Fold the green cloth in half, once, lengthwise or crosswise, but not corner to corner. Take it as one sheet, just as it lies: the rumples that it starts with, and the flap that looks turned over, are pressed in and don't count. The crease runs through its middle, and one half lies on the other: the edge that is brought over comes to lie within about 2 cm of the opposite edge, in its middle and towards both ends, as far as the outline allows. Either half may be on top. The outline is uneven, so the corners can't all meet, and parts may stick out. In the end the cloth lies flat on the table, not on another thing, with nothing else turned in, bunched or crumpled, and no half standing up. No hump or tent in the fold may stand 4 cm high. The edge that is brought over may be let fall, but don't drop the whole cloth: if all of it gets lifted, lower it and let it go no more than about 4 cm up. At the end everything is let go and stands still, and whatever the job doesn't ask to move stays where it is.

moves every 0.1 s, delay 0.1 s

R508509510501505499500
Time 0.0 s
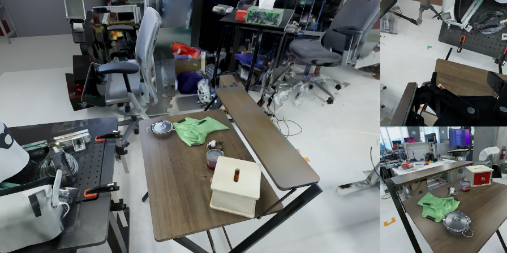C538 R434547382498595470457527586087e317486383

R517519521502509498500
R529532535503516497492
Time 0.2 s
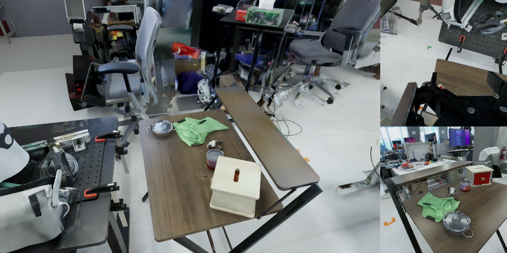C538 R435548384498595470460527587087e319486384

R537542545504520497492
R542548550505523497490
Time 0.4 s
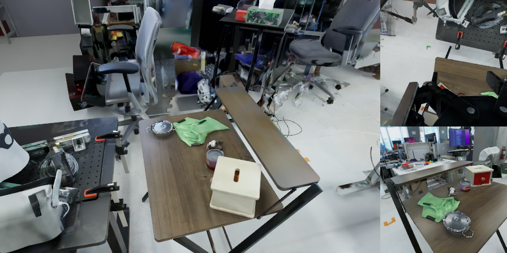C538 R439554389498596471467526591079e323485385

R545549552506524497500
R547548551506525497492
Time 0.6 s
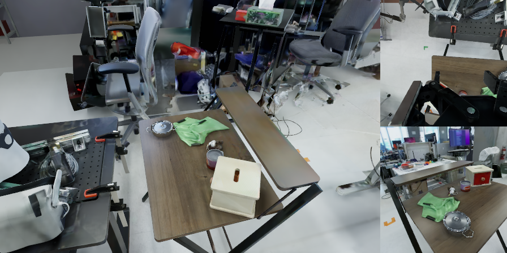C538 R444562397496596474478525594075e331483386

R548547551506525496495
R548548551506526496492
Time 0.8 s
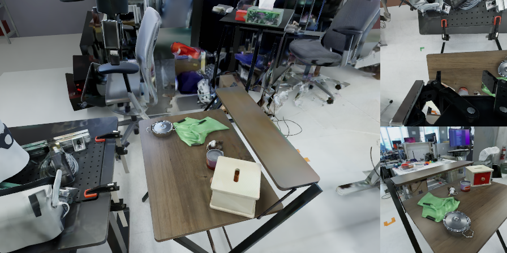C538 R450569404495597477489523597070e339483388

R547549551506526496500
R546550550506526497493
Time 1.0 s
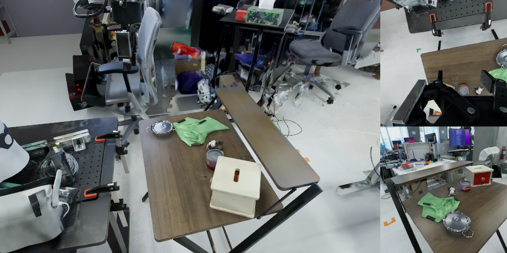C538 R456577411495598479502521598066e348483390

R545551549506526497500
R545553549507526497491
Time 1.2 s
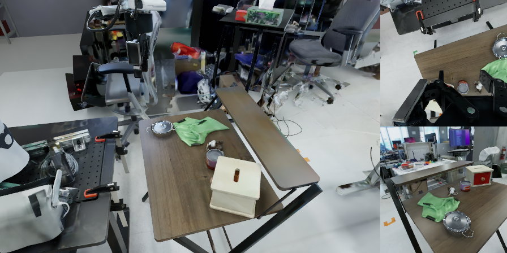C538 R462584418495598482514518597062e356484392

R544554549507526496495
R542556549507526496491
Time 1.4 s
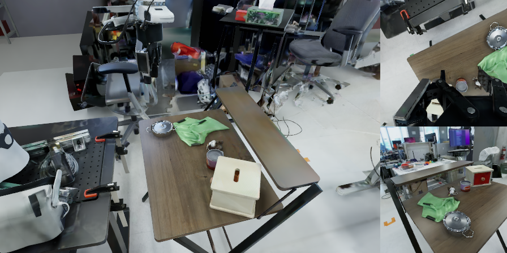C538 R468593424495599486526515595057e364487393

R541558549506526497500
R539560547506526497492
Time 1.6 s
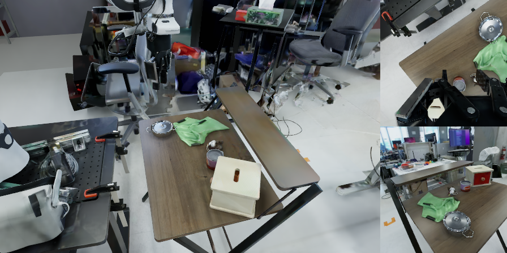C538 R473601430496599489538512592052e372490395

R539562546506526497500
R537564542506525497493
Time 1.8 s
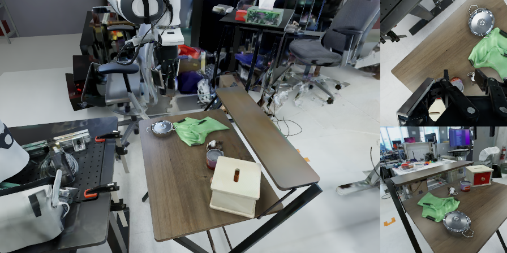C538 R478610437497600492549509587048e380494397

R536566539506525497500
R533566533505525496493
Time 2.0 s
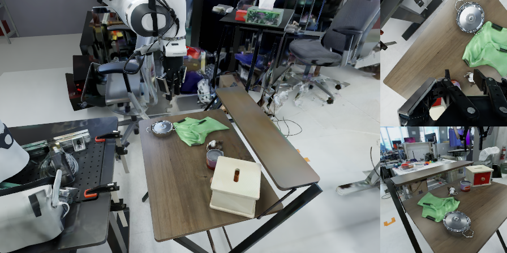C538 R482620442497600495558505581044e387499400

R530565529505524496500
R524560523504517498500
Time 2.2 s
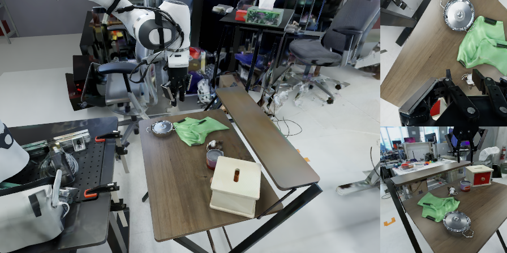C538 R486630446499600498567502574040e393504402

R519554518502511499500
R516544513501506499500
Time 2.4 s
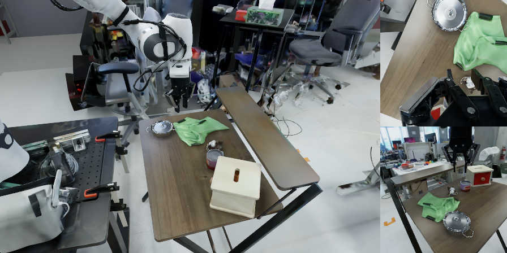C538 R487639449499600499572501570040e398509404

R514537510501504499500
R511530507501503499500
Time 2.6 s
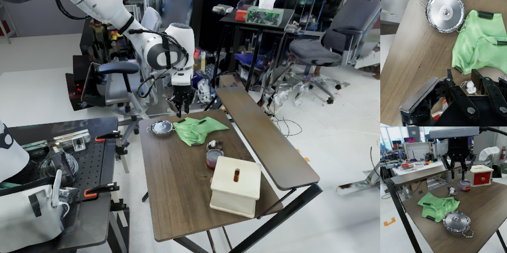C538 R489645450499600500573501569040e401513406

R509524504
R507515503
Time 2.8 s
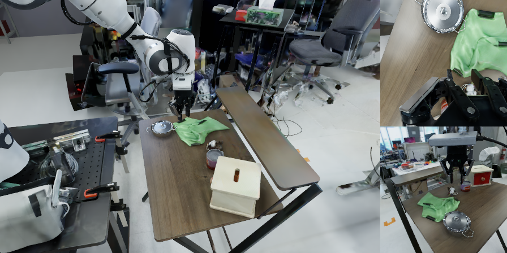C538 R489649451499600500573500569040e403515406

R506508502
R506503502
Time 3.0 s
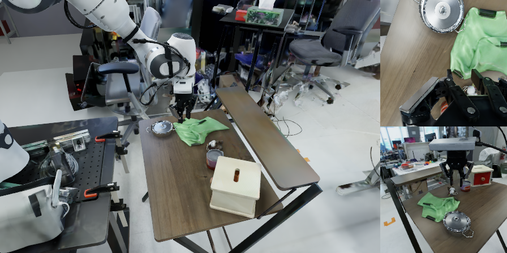C538 R490651451499600500573500568040e404517407

R505500502
R504500501
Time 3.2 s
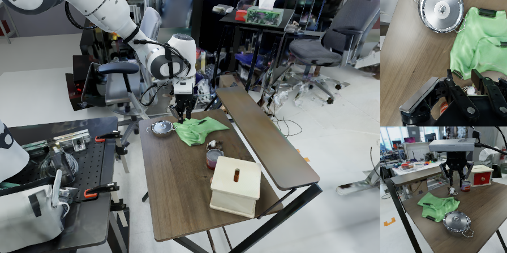C538 R490651451500600500573500568040e404517407

R503501501
R502501501
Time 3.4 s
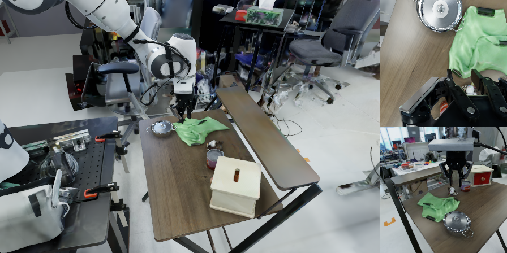C538 R491651451500600500574500568040e404517407

hold
hold
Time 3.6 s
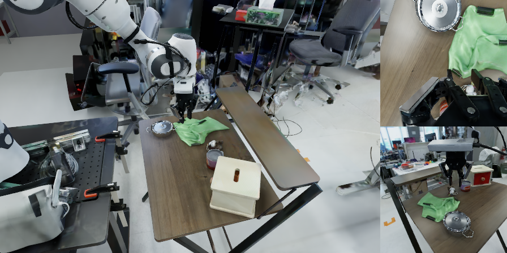C538 R491651451500600500574500567040e404517407

hold
hold
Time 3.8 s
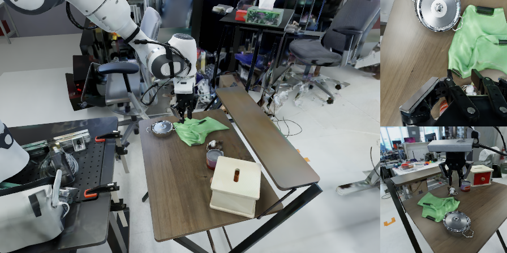C538 R491651451500600500574500567040e404517408

hold
hold
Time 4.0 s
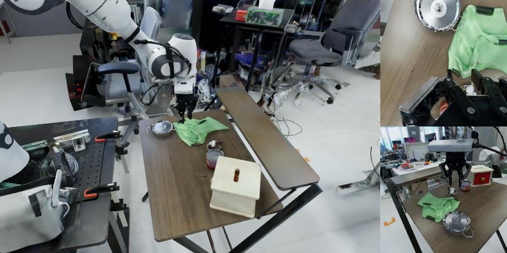C538 R491651451500600500574500567040e405518408

R500513496
R500525493
R501541490
R501552490
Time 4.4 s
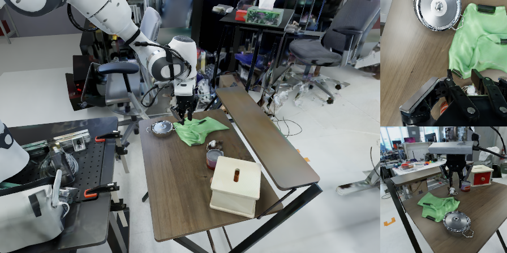C538 R491656450500600500575500566040e406520408

R501553492
R503550495
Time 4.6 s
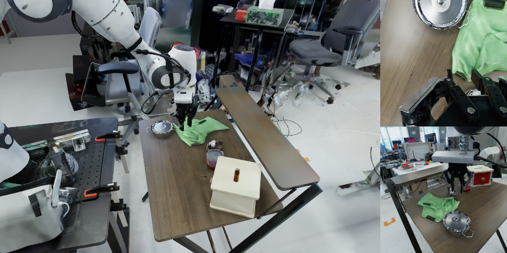C538 R490664448500600500575500566040e408524408

R504540498
R505532499
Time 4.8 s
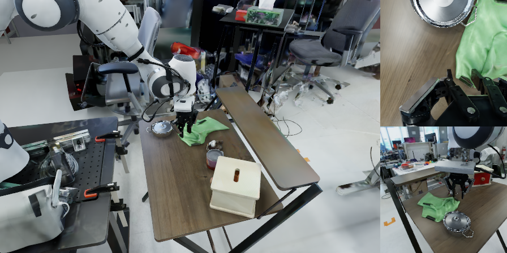C538 R490671448500600500576500565040e411528409

R505524500499497500500
R504518501499497500500
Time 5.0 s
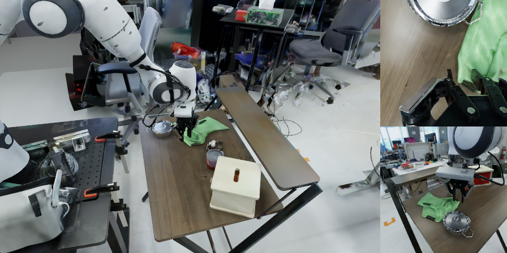C538 R490675448499600500576500565040e412532409

R504514501499497500500
R503511501499497499500
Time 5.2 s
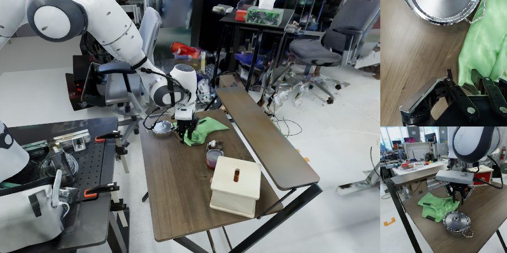C538 R491678448499600500576501565040e413534410

R502507500500497499495
R502504499500497499495
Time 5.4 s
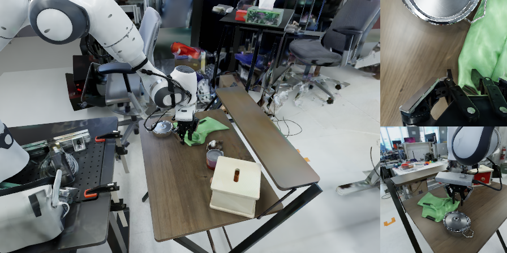C538 R491679448500600500576500565039e413534410

R500504498
R499504498
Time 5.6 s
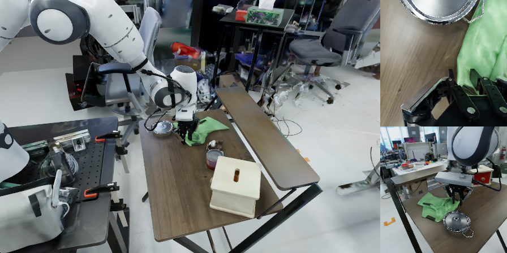C538 R492678448500600500576500565035e413535410

R499504498
R499504498
R499504498
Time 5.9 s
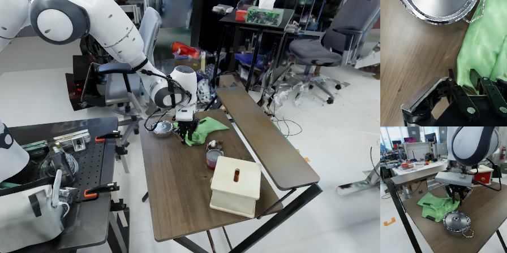C538 R492679448500600500575499566035e413535410

R499504498
R499504498
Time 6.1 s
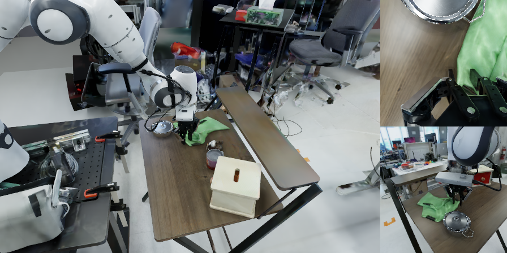C538 R492679448500600500575499567035e413535410

R499504498
R499504498499500501465
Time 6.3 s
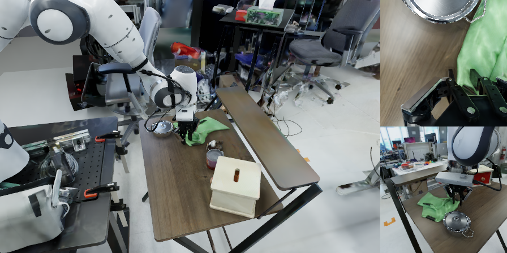C538 R492679448500600500574499567035e413535410

R499504498499500501465
R498504498499500501468
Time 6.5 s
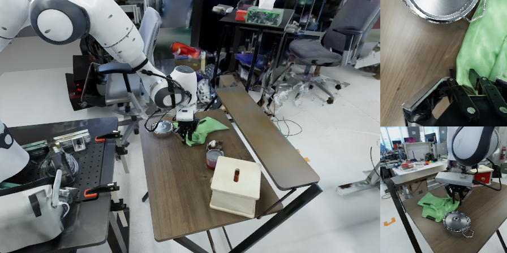C538 R492678449501600501574499567022e413535410

R496505497499500501478
R496505498499500501488
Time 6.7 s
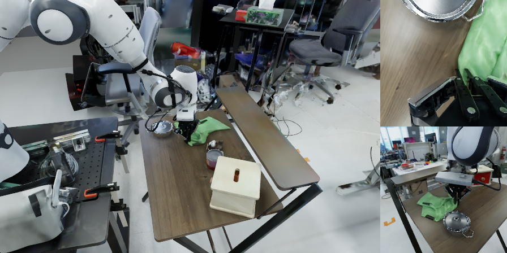C538 R492679448501600500574499567009e413535410

R496504498499500501492
R496503498499500501492
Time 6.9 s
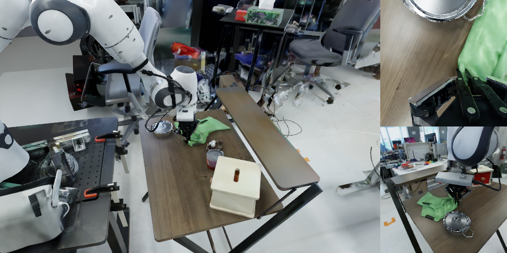C538 R492679448501600500574499567009e413535411

R496503498499500501492
R496503498
R496503498
R496503498
R496503498
R496503498
R496503498
R496503498
R496503498
R496503498
R496503498
R496503498
R496503498
R501497502500500502492
R506490506
R510475509504501502492
R512462511507502501492
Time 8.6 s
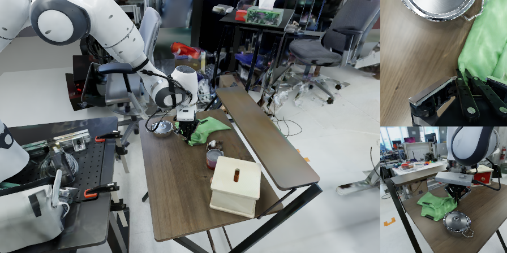C538 R494678449501600501574499567009e413535410

R509448510510503498492
R503436506512504496492
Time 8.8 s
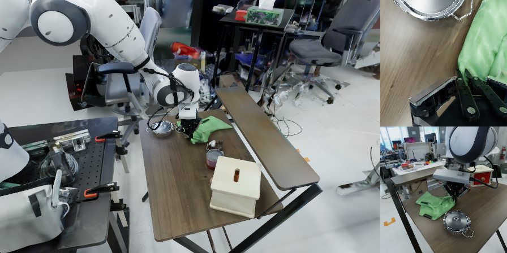C538 R497674451503600504575495566009e413534409

R501431505512503493492
R498431506512503492492
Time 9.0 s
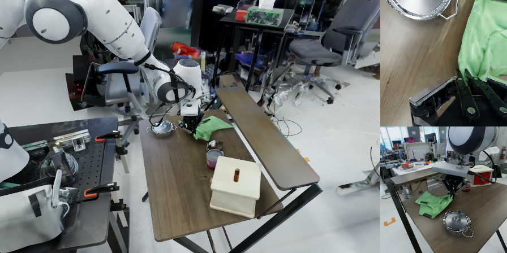C538 R500667452506599510576489564009e412530406

R496439507510503493492
R496448507508503494492
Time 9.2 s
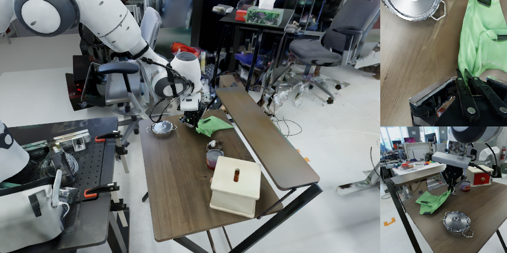C538 R501659453511598515576482562009e410525404

R493463505506502496492
R491474502504501498492
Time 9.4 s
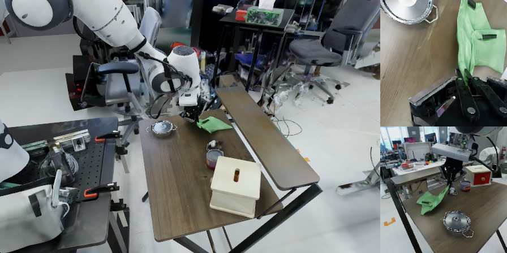C538 R502654454514597517576478561009e409522403

R490482500
R491486499
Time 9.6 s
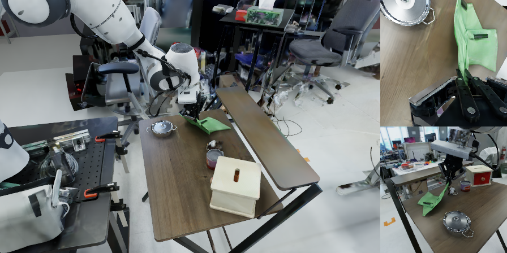C538 R502653455515597518576477561009e408521403

R492486499
R492485500
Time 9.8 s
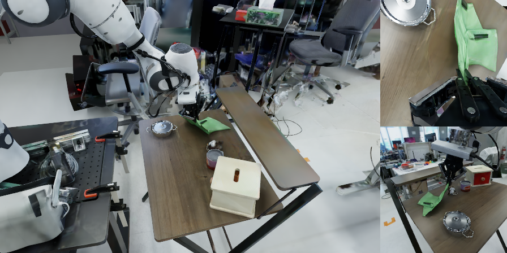C538 R502653455515597518576477561009e408521402

R493486499
R494489499
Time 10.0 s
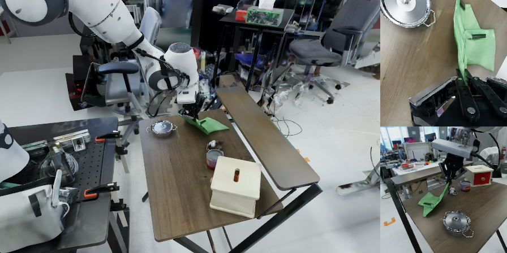C538 R501651455515597520576476560009e407519402

R496493499
R498498499
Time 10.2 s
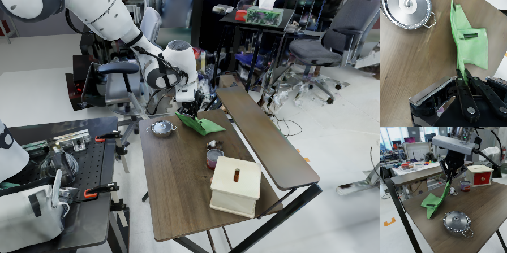C538 R500649454515597520576476560009e406518401

hold
R501503501
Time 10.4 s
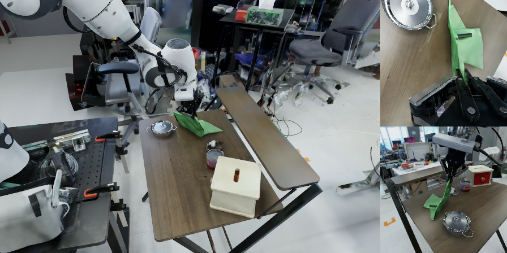C538 R499649454515597520576476560009e406517401

R502503501
R503502501
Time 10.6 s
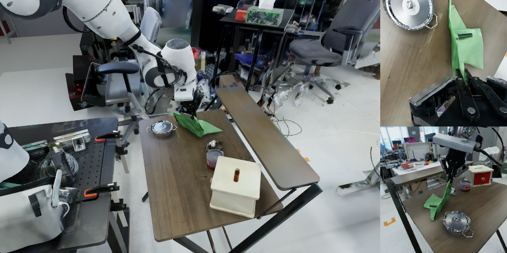C538 R499649454515597520576476560009e406517401

R503502501
R503502501
R503502501
R503502501
R503502501
R503502501
R503502501
R503502501
R502502501
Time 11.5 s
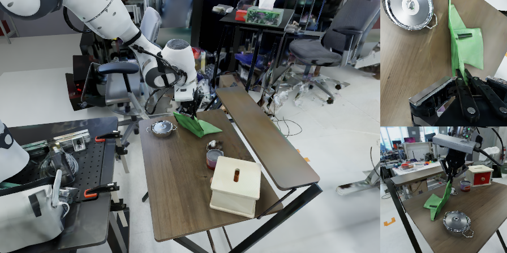C538 R500649454515597520576476560009e406517401

hold
hold
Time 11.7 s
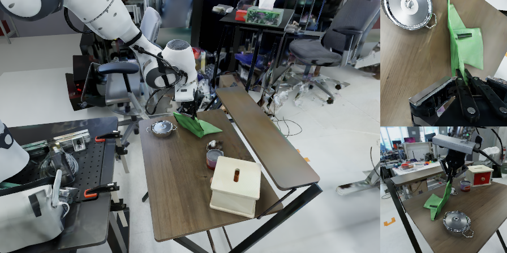C538 R500650454515597520576476560009e406518401

hold
hold
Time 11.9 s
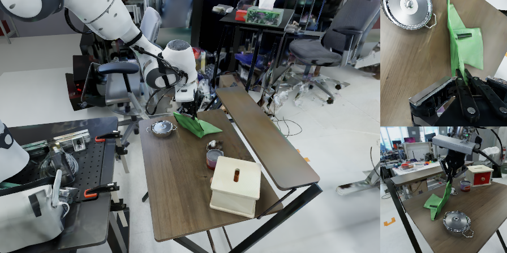C538 R500650454515597520576476560009e407518401

hold
R507495508502500497492
R516491515504500494492
R527495525507499491492
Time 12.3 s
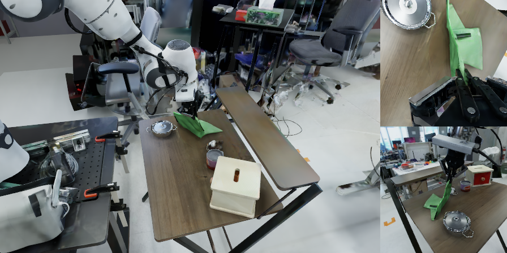C538 R502649456517596521576474560009e407518401

R534501532509499489492
R537513535511499488492
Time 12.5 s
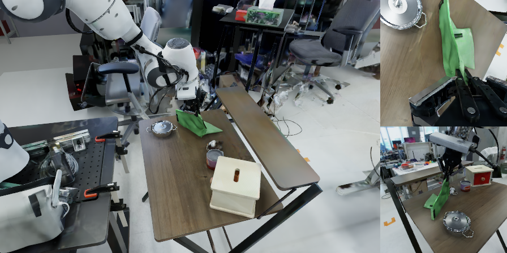C538 R506647460522595524574468559009e408520402

R539524536512499487492
R539533533512500487492
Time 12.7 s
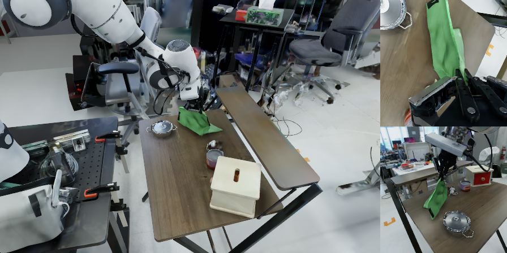C538 R510649465527592529571460558009e411525402

R538539531512500487492
R534540526510501488492
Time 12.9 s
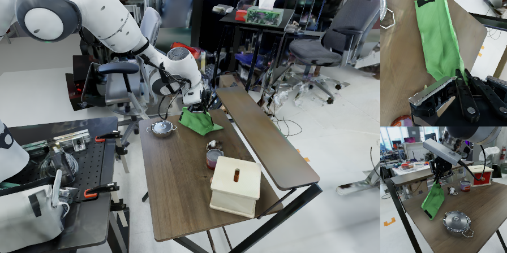C538 R515654469533588534568453556009e414532403

R530539522508501490492
R524535518505501493492
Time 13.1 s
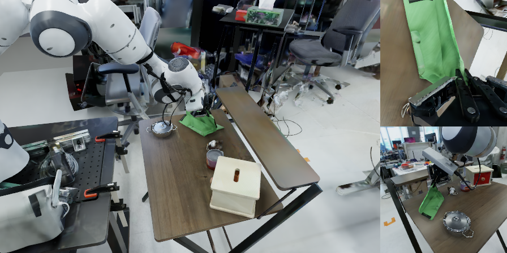C538 R519660472537585537566447554009e417540403

R520530515503502495492
R516525513501502496492
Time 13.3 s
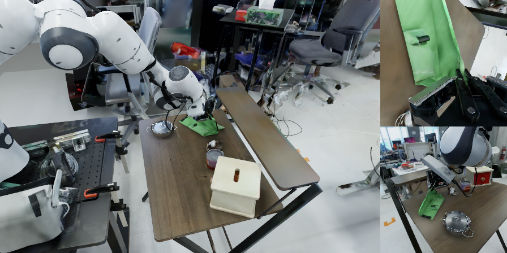C538 R521665474539583539565445552009e419547404

R512522511500501496492
R509514508499501497492
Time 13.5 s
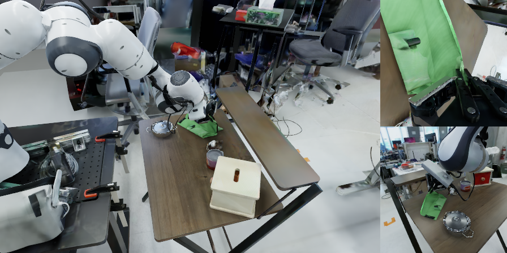C538 R522669475540583539565444552009e419551405

R507508505
R505503503
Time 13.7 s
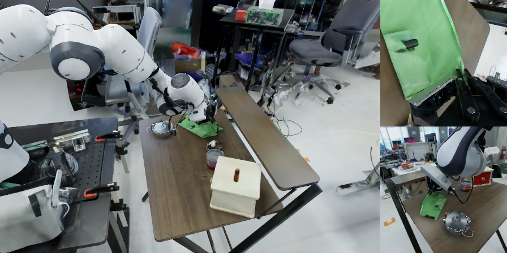C538 R523671476541583539564444552009e419553406

R504500502
R502500501
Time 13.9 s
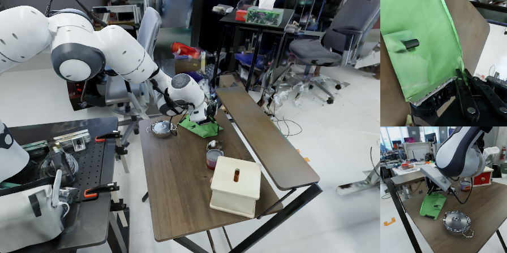C538 R524671476542582539564443552009e419554407

hold
hold
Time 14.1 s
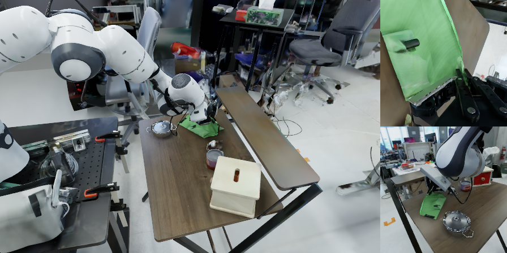C538 R524671476542582538564443552009e419554407

hold
hold
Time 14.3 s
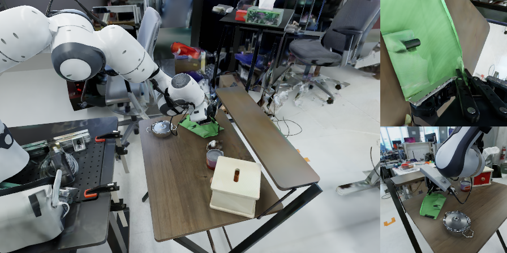C538 R524671476542582538563443553009e419554407

hold
hold
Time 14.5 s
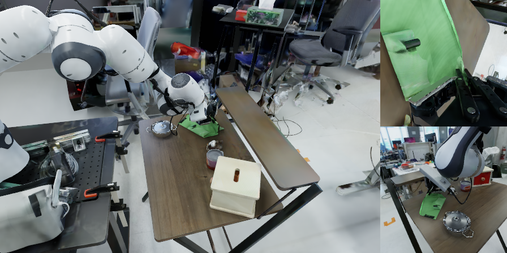C538 R524671476542582538563443553009e419554408

hold
hold
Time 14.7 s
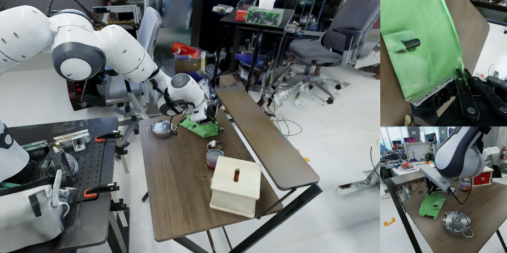C538 R524671476543582538564443552009e419554408

hold
hold
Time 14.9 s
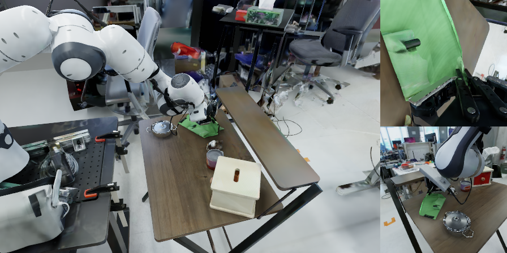C538 R524671476543582538564443552009e419554408

hold
R500501500500500500516
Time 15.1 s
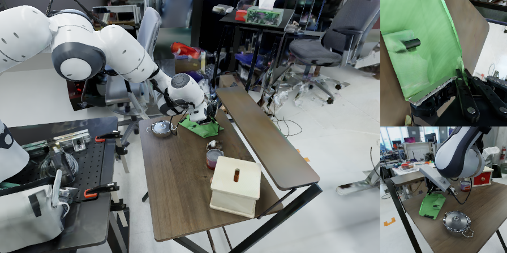C538 R524671476543582538564443552009e419554408

R500501500500500500516
R500501500500500500515
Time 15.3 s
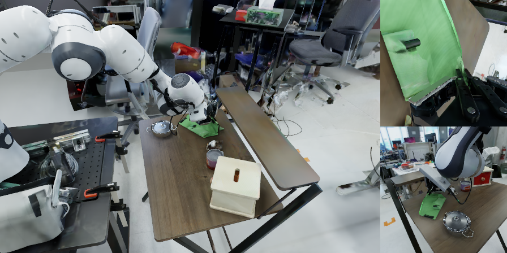C538 R524671476542582538564443552018e419554408

R500500500500500500506
hold
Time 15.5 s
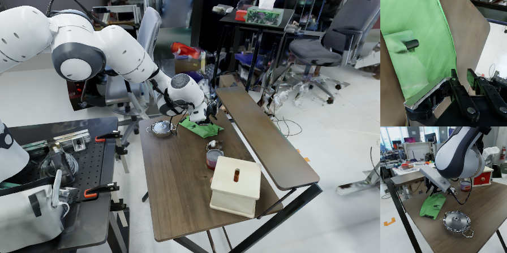C538 R524671476542582538564443552024e419554408

R501498500
hold
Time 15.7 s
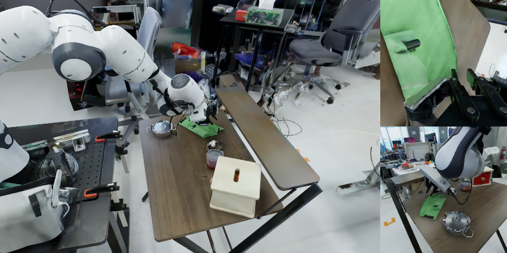C538 R524671476542582538564443552025e419554408

hold
hold
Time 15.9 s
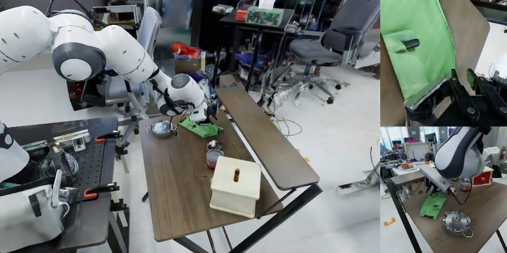C538 R524671476543582538564443552025e419554408

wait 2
R494489495500500500507
R488478490500500500507
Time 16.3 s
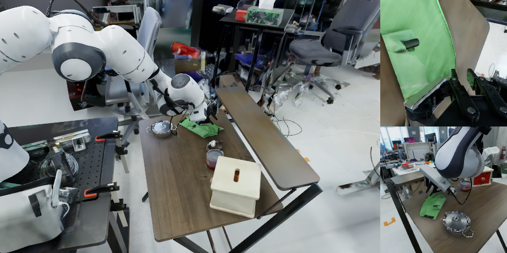C538 R524671476543582538564443551026e419554408

R479458482497499504521
R468441474494499508516
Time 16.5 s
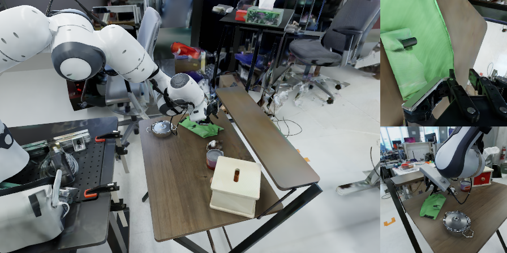C538 R524668476544581538563442551034e419551407

R461426467490499513533
R462441471491499513523
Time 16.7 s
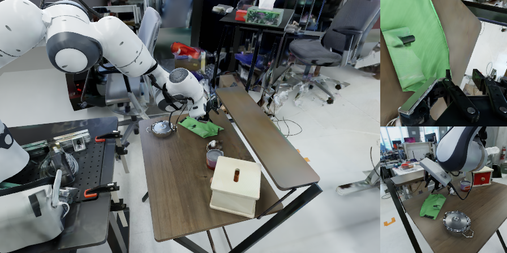C538 R523660474542583536564444553048e417543406

R458439468489500515519
R457446470488500516534
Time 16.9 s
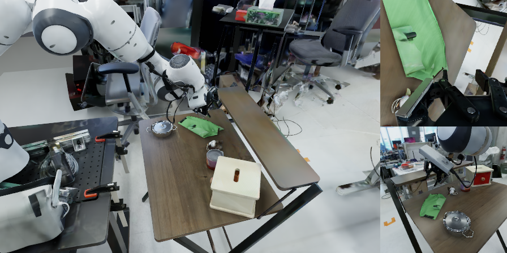C538 R521650470538586533567450555063e413533406

R457449472486500518524
R464462479489500514520
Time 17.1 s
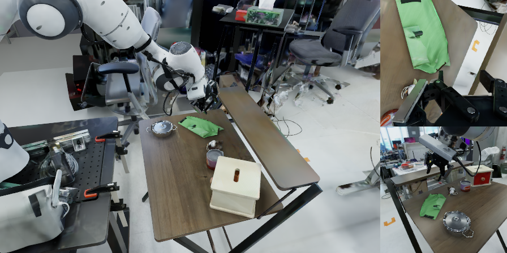C538 R517643467532591527570458558073e409525406

R471476486493500509515
R477491490496500506505
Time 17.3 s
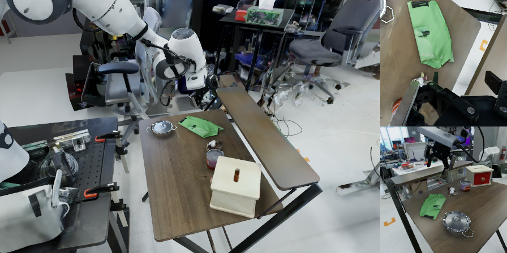C538 R515636465528593524572463559088e406520407

R480502492497500505500
R483505493498499505500
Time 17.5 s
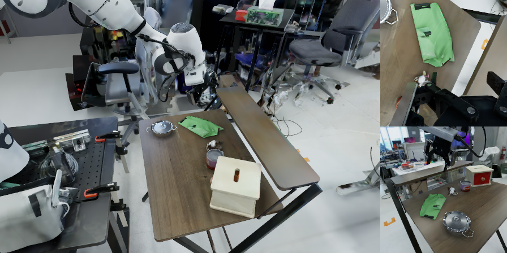C538 R514636465528593523573464559087e405518407

R485503494498499504500
R488499496499499503500
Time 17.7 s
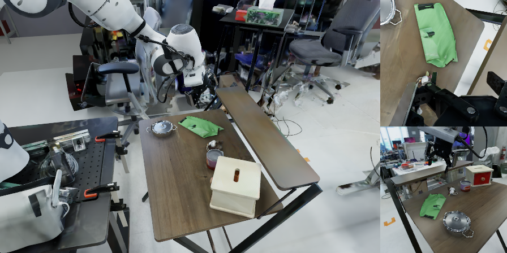C538 R512638464526594522573466559087e405518407

R492496498
R495495499
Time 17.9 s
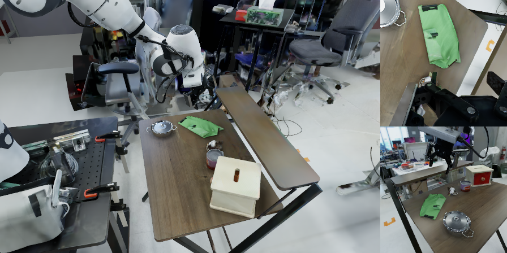C538 R511638463525595521573467560087e405517407

R497496500
hold
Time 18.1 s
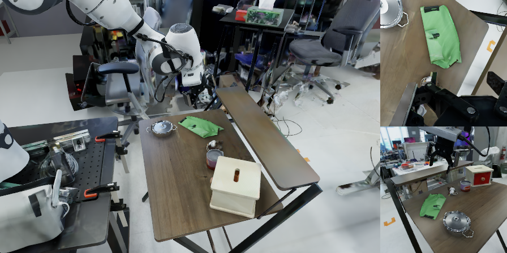C538 R510637463524595521574468560087e404516407

hold
R501502501
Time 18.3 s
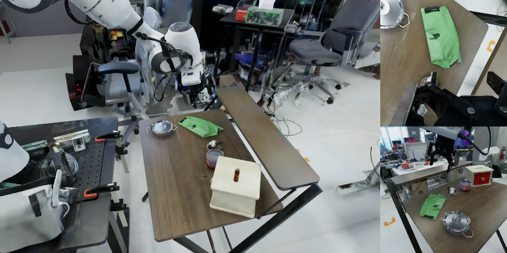C538 R510636463524595521574468559087e404516406

R502502501
R502502501
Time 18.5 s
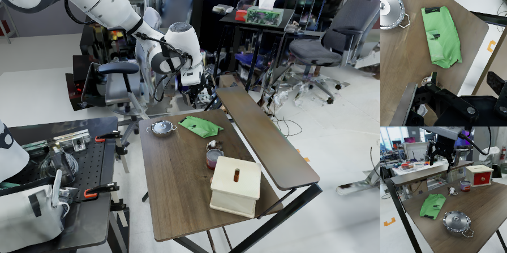C538 R509636463524595521574468559087e404516406

R502502501
R502502501
R502502501
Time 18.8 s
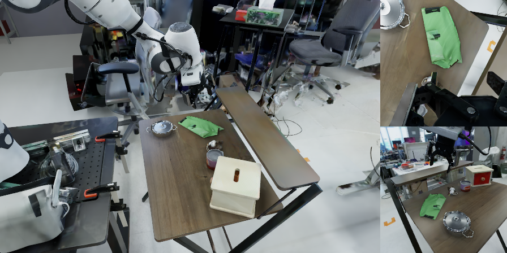C538 R509636463524595521574468560087e404516406

R502502501
R502502501
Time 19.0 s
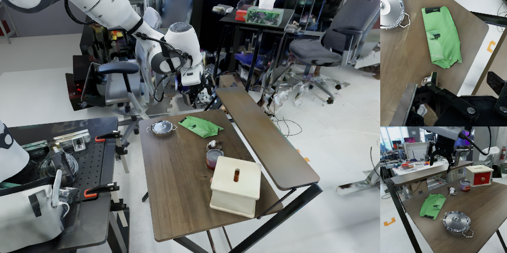C538 R509636463524595521573468560087e404516406

R502502501
R502502501
R502501501
R503501501
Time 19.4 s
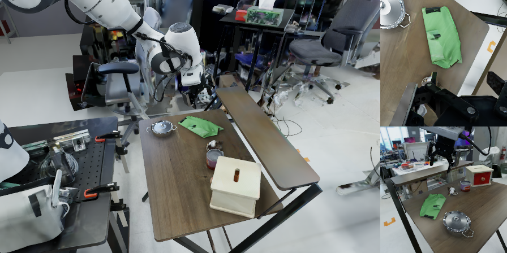C538 R509637463524595521573468560087e404516407

R503500501
R503500501
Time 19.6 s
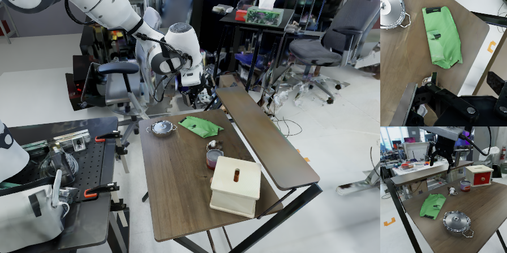C538 R509637463524595521573468560087e404516407

R503499501
R503499501
R503499501
R502500501
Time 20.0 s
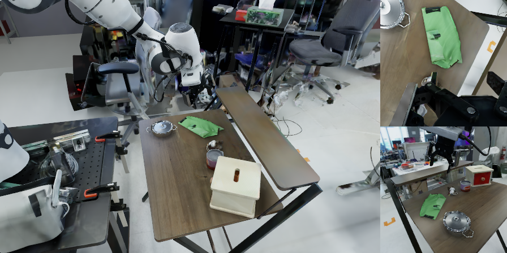C538 R510637463524595521573468560087e404516406

hold
hold
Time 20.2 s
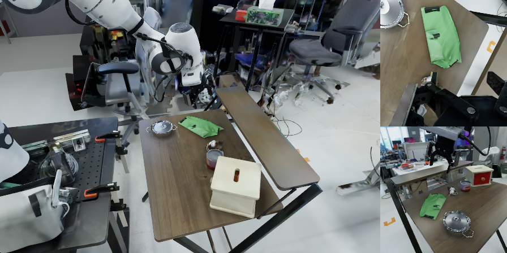C538 R510637463524595522573468560087e404516406

hold
hold
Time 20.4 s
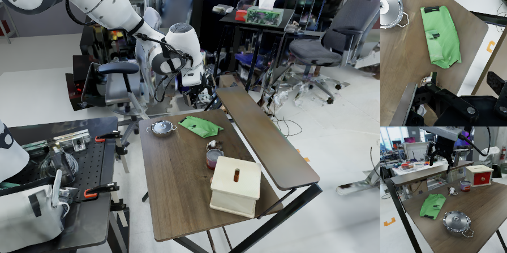C538 R510637463524595522573468560087e404517406

hold
hold
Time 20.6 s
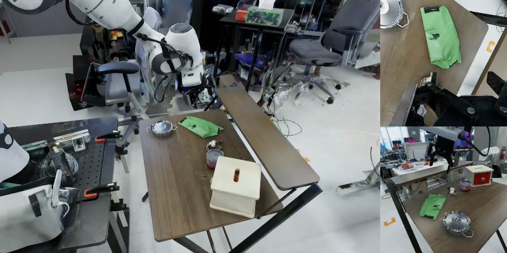C538 R510637463524595522573467560087e404517406

hold
hold
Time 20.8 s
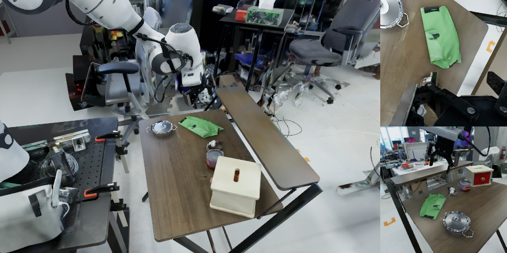C538 R510637463524595522573467560087e404517406

done
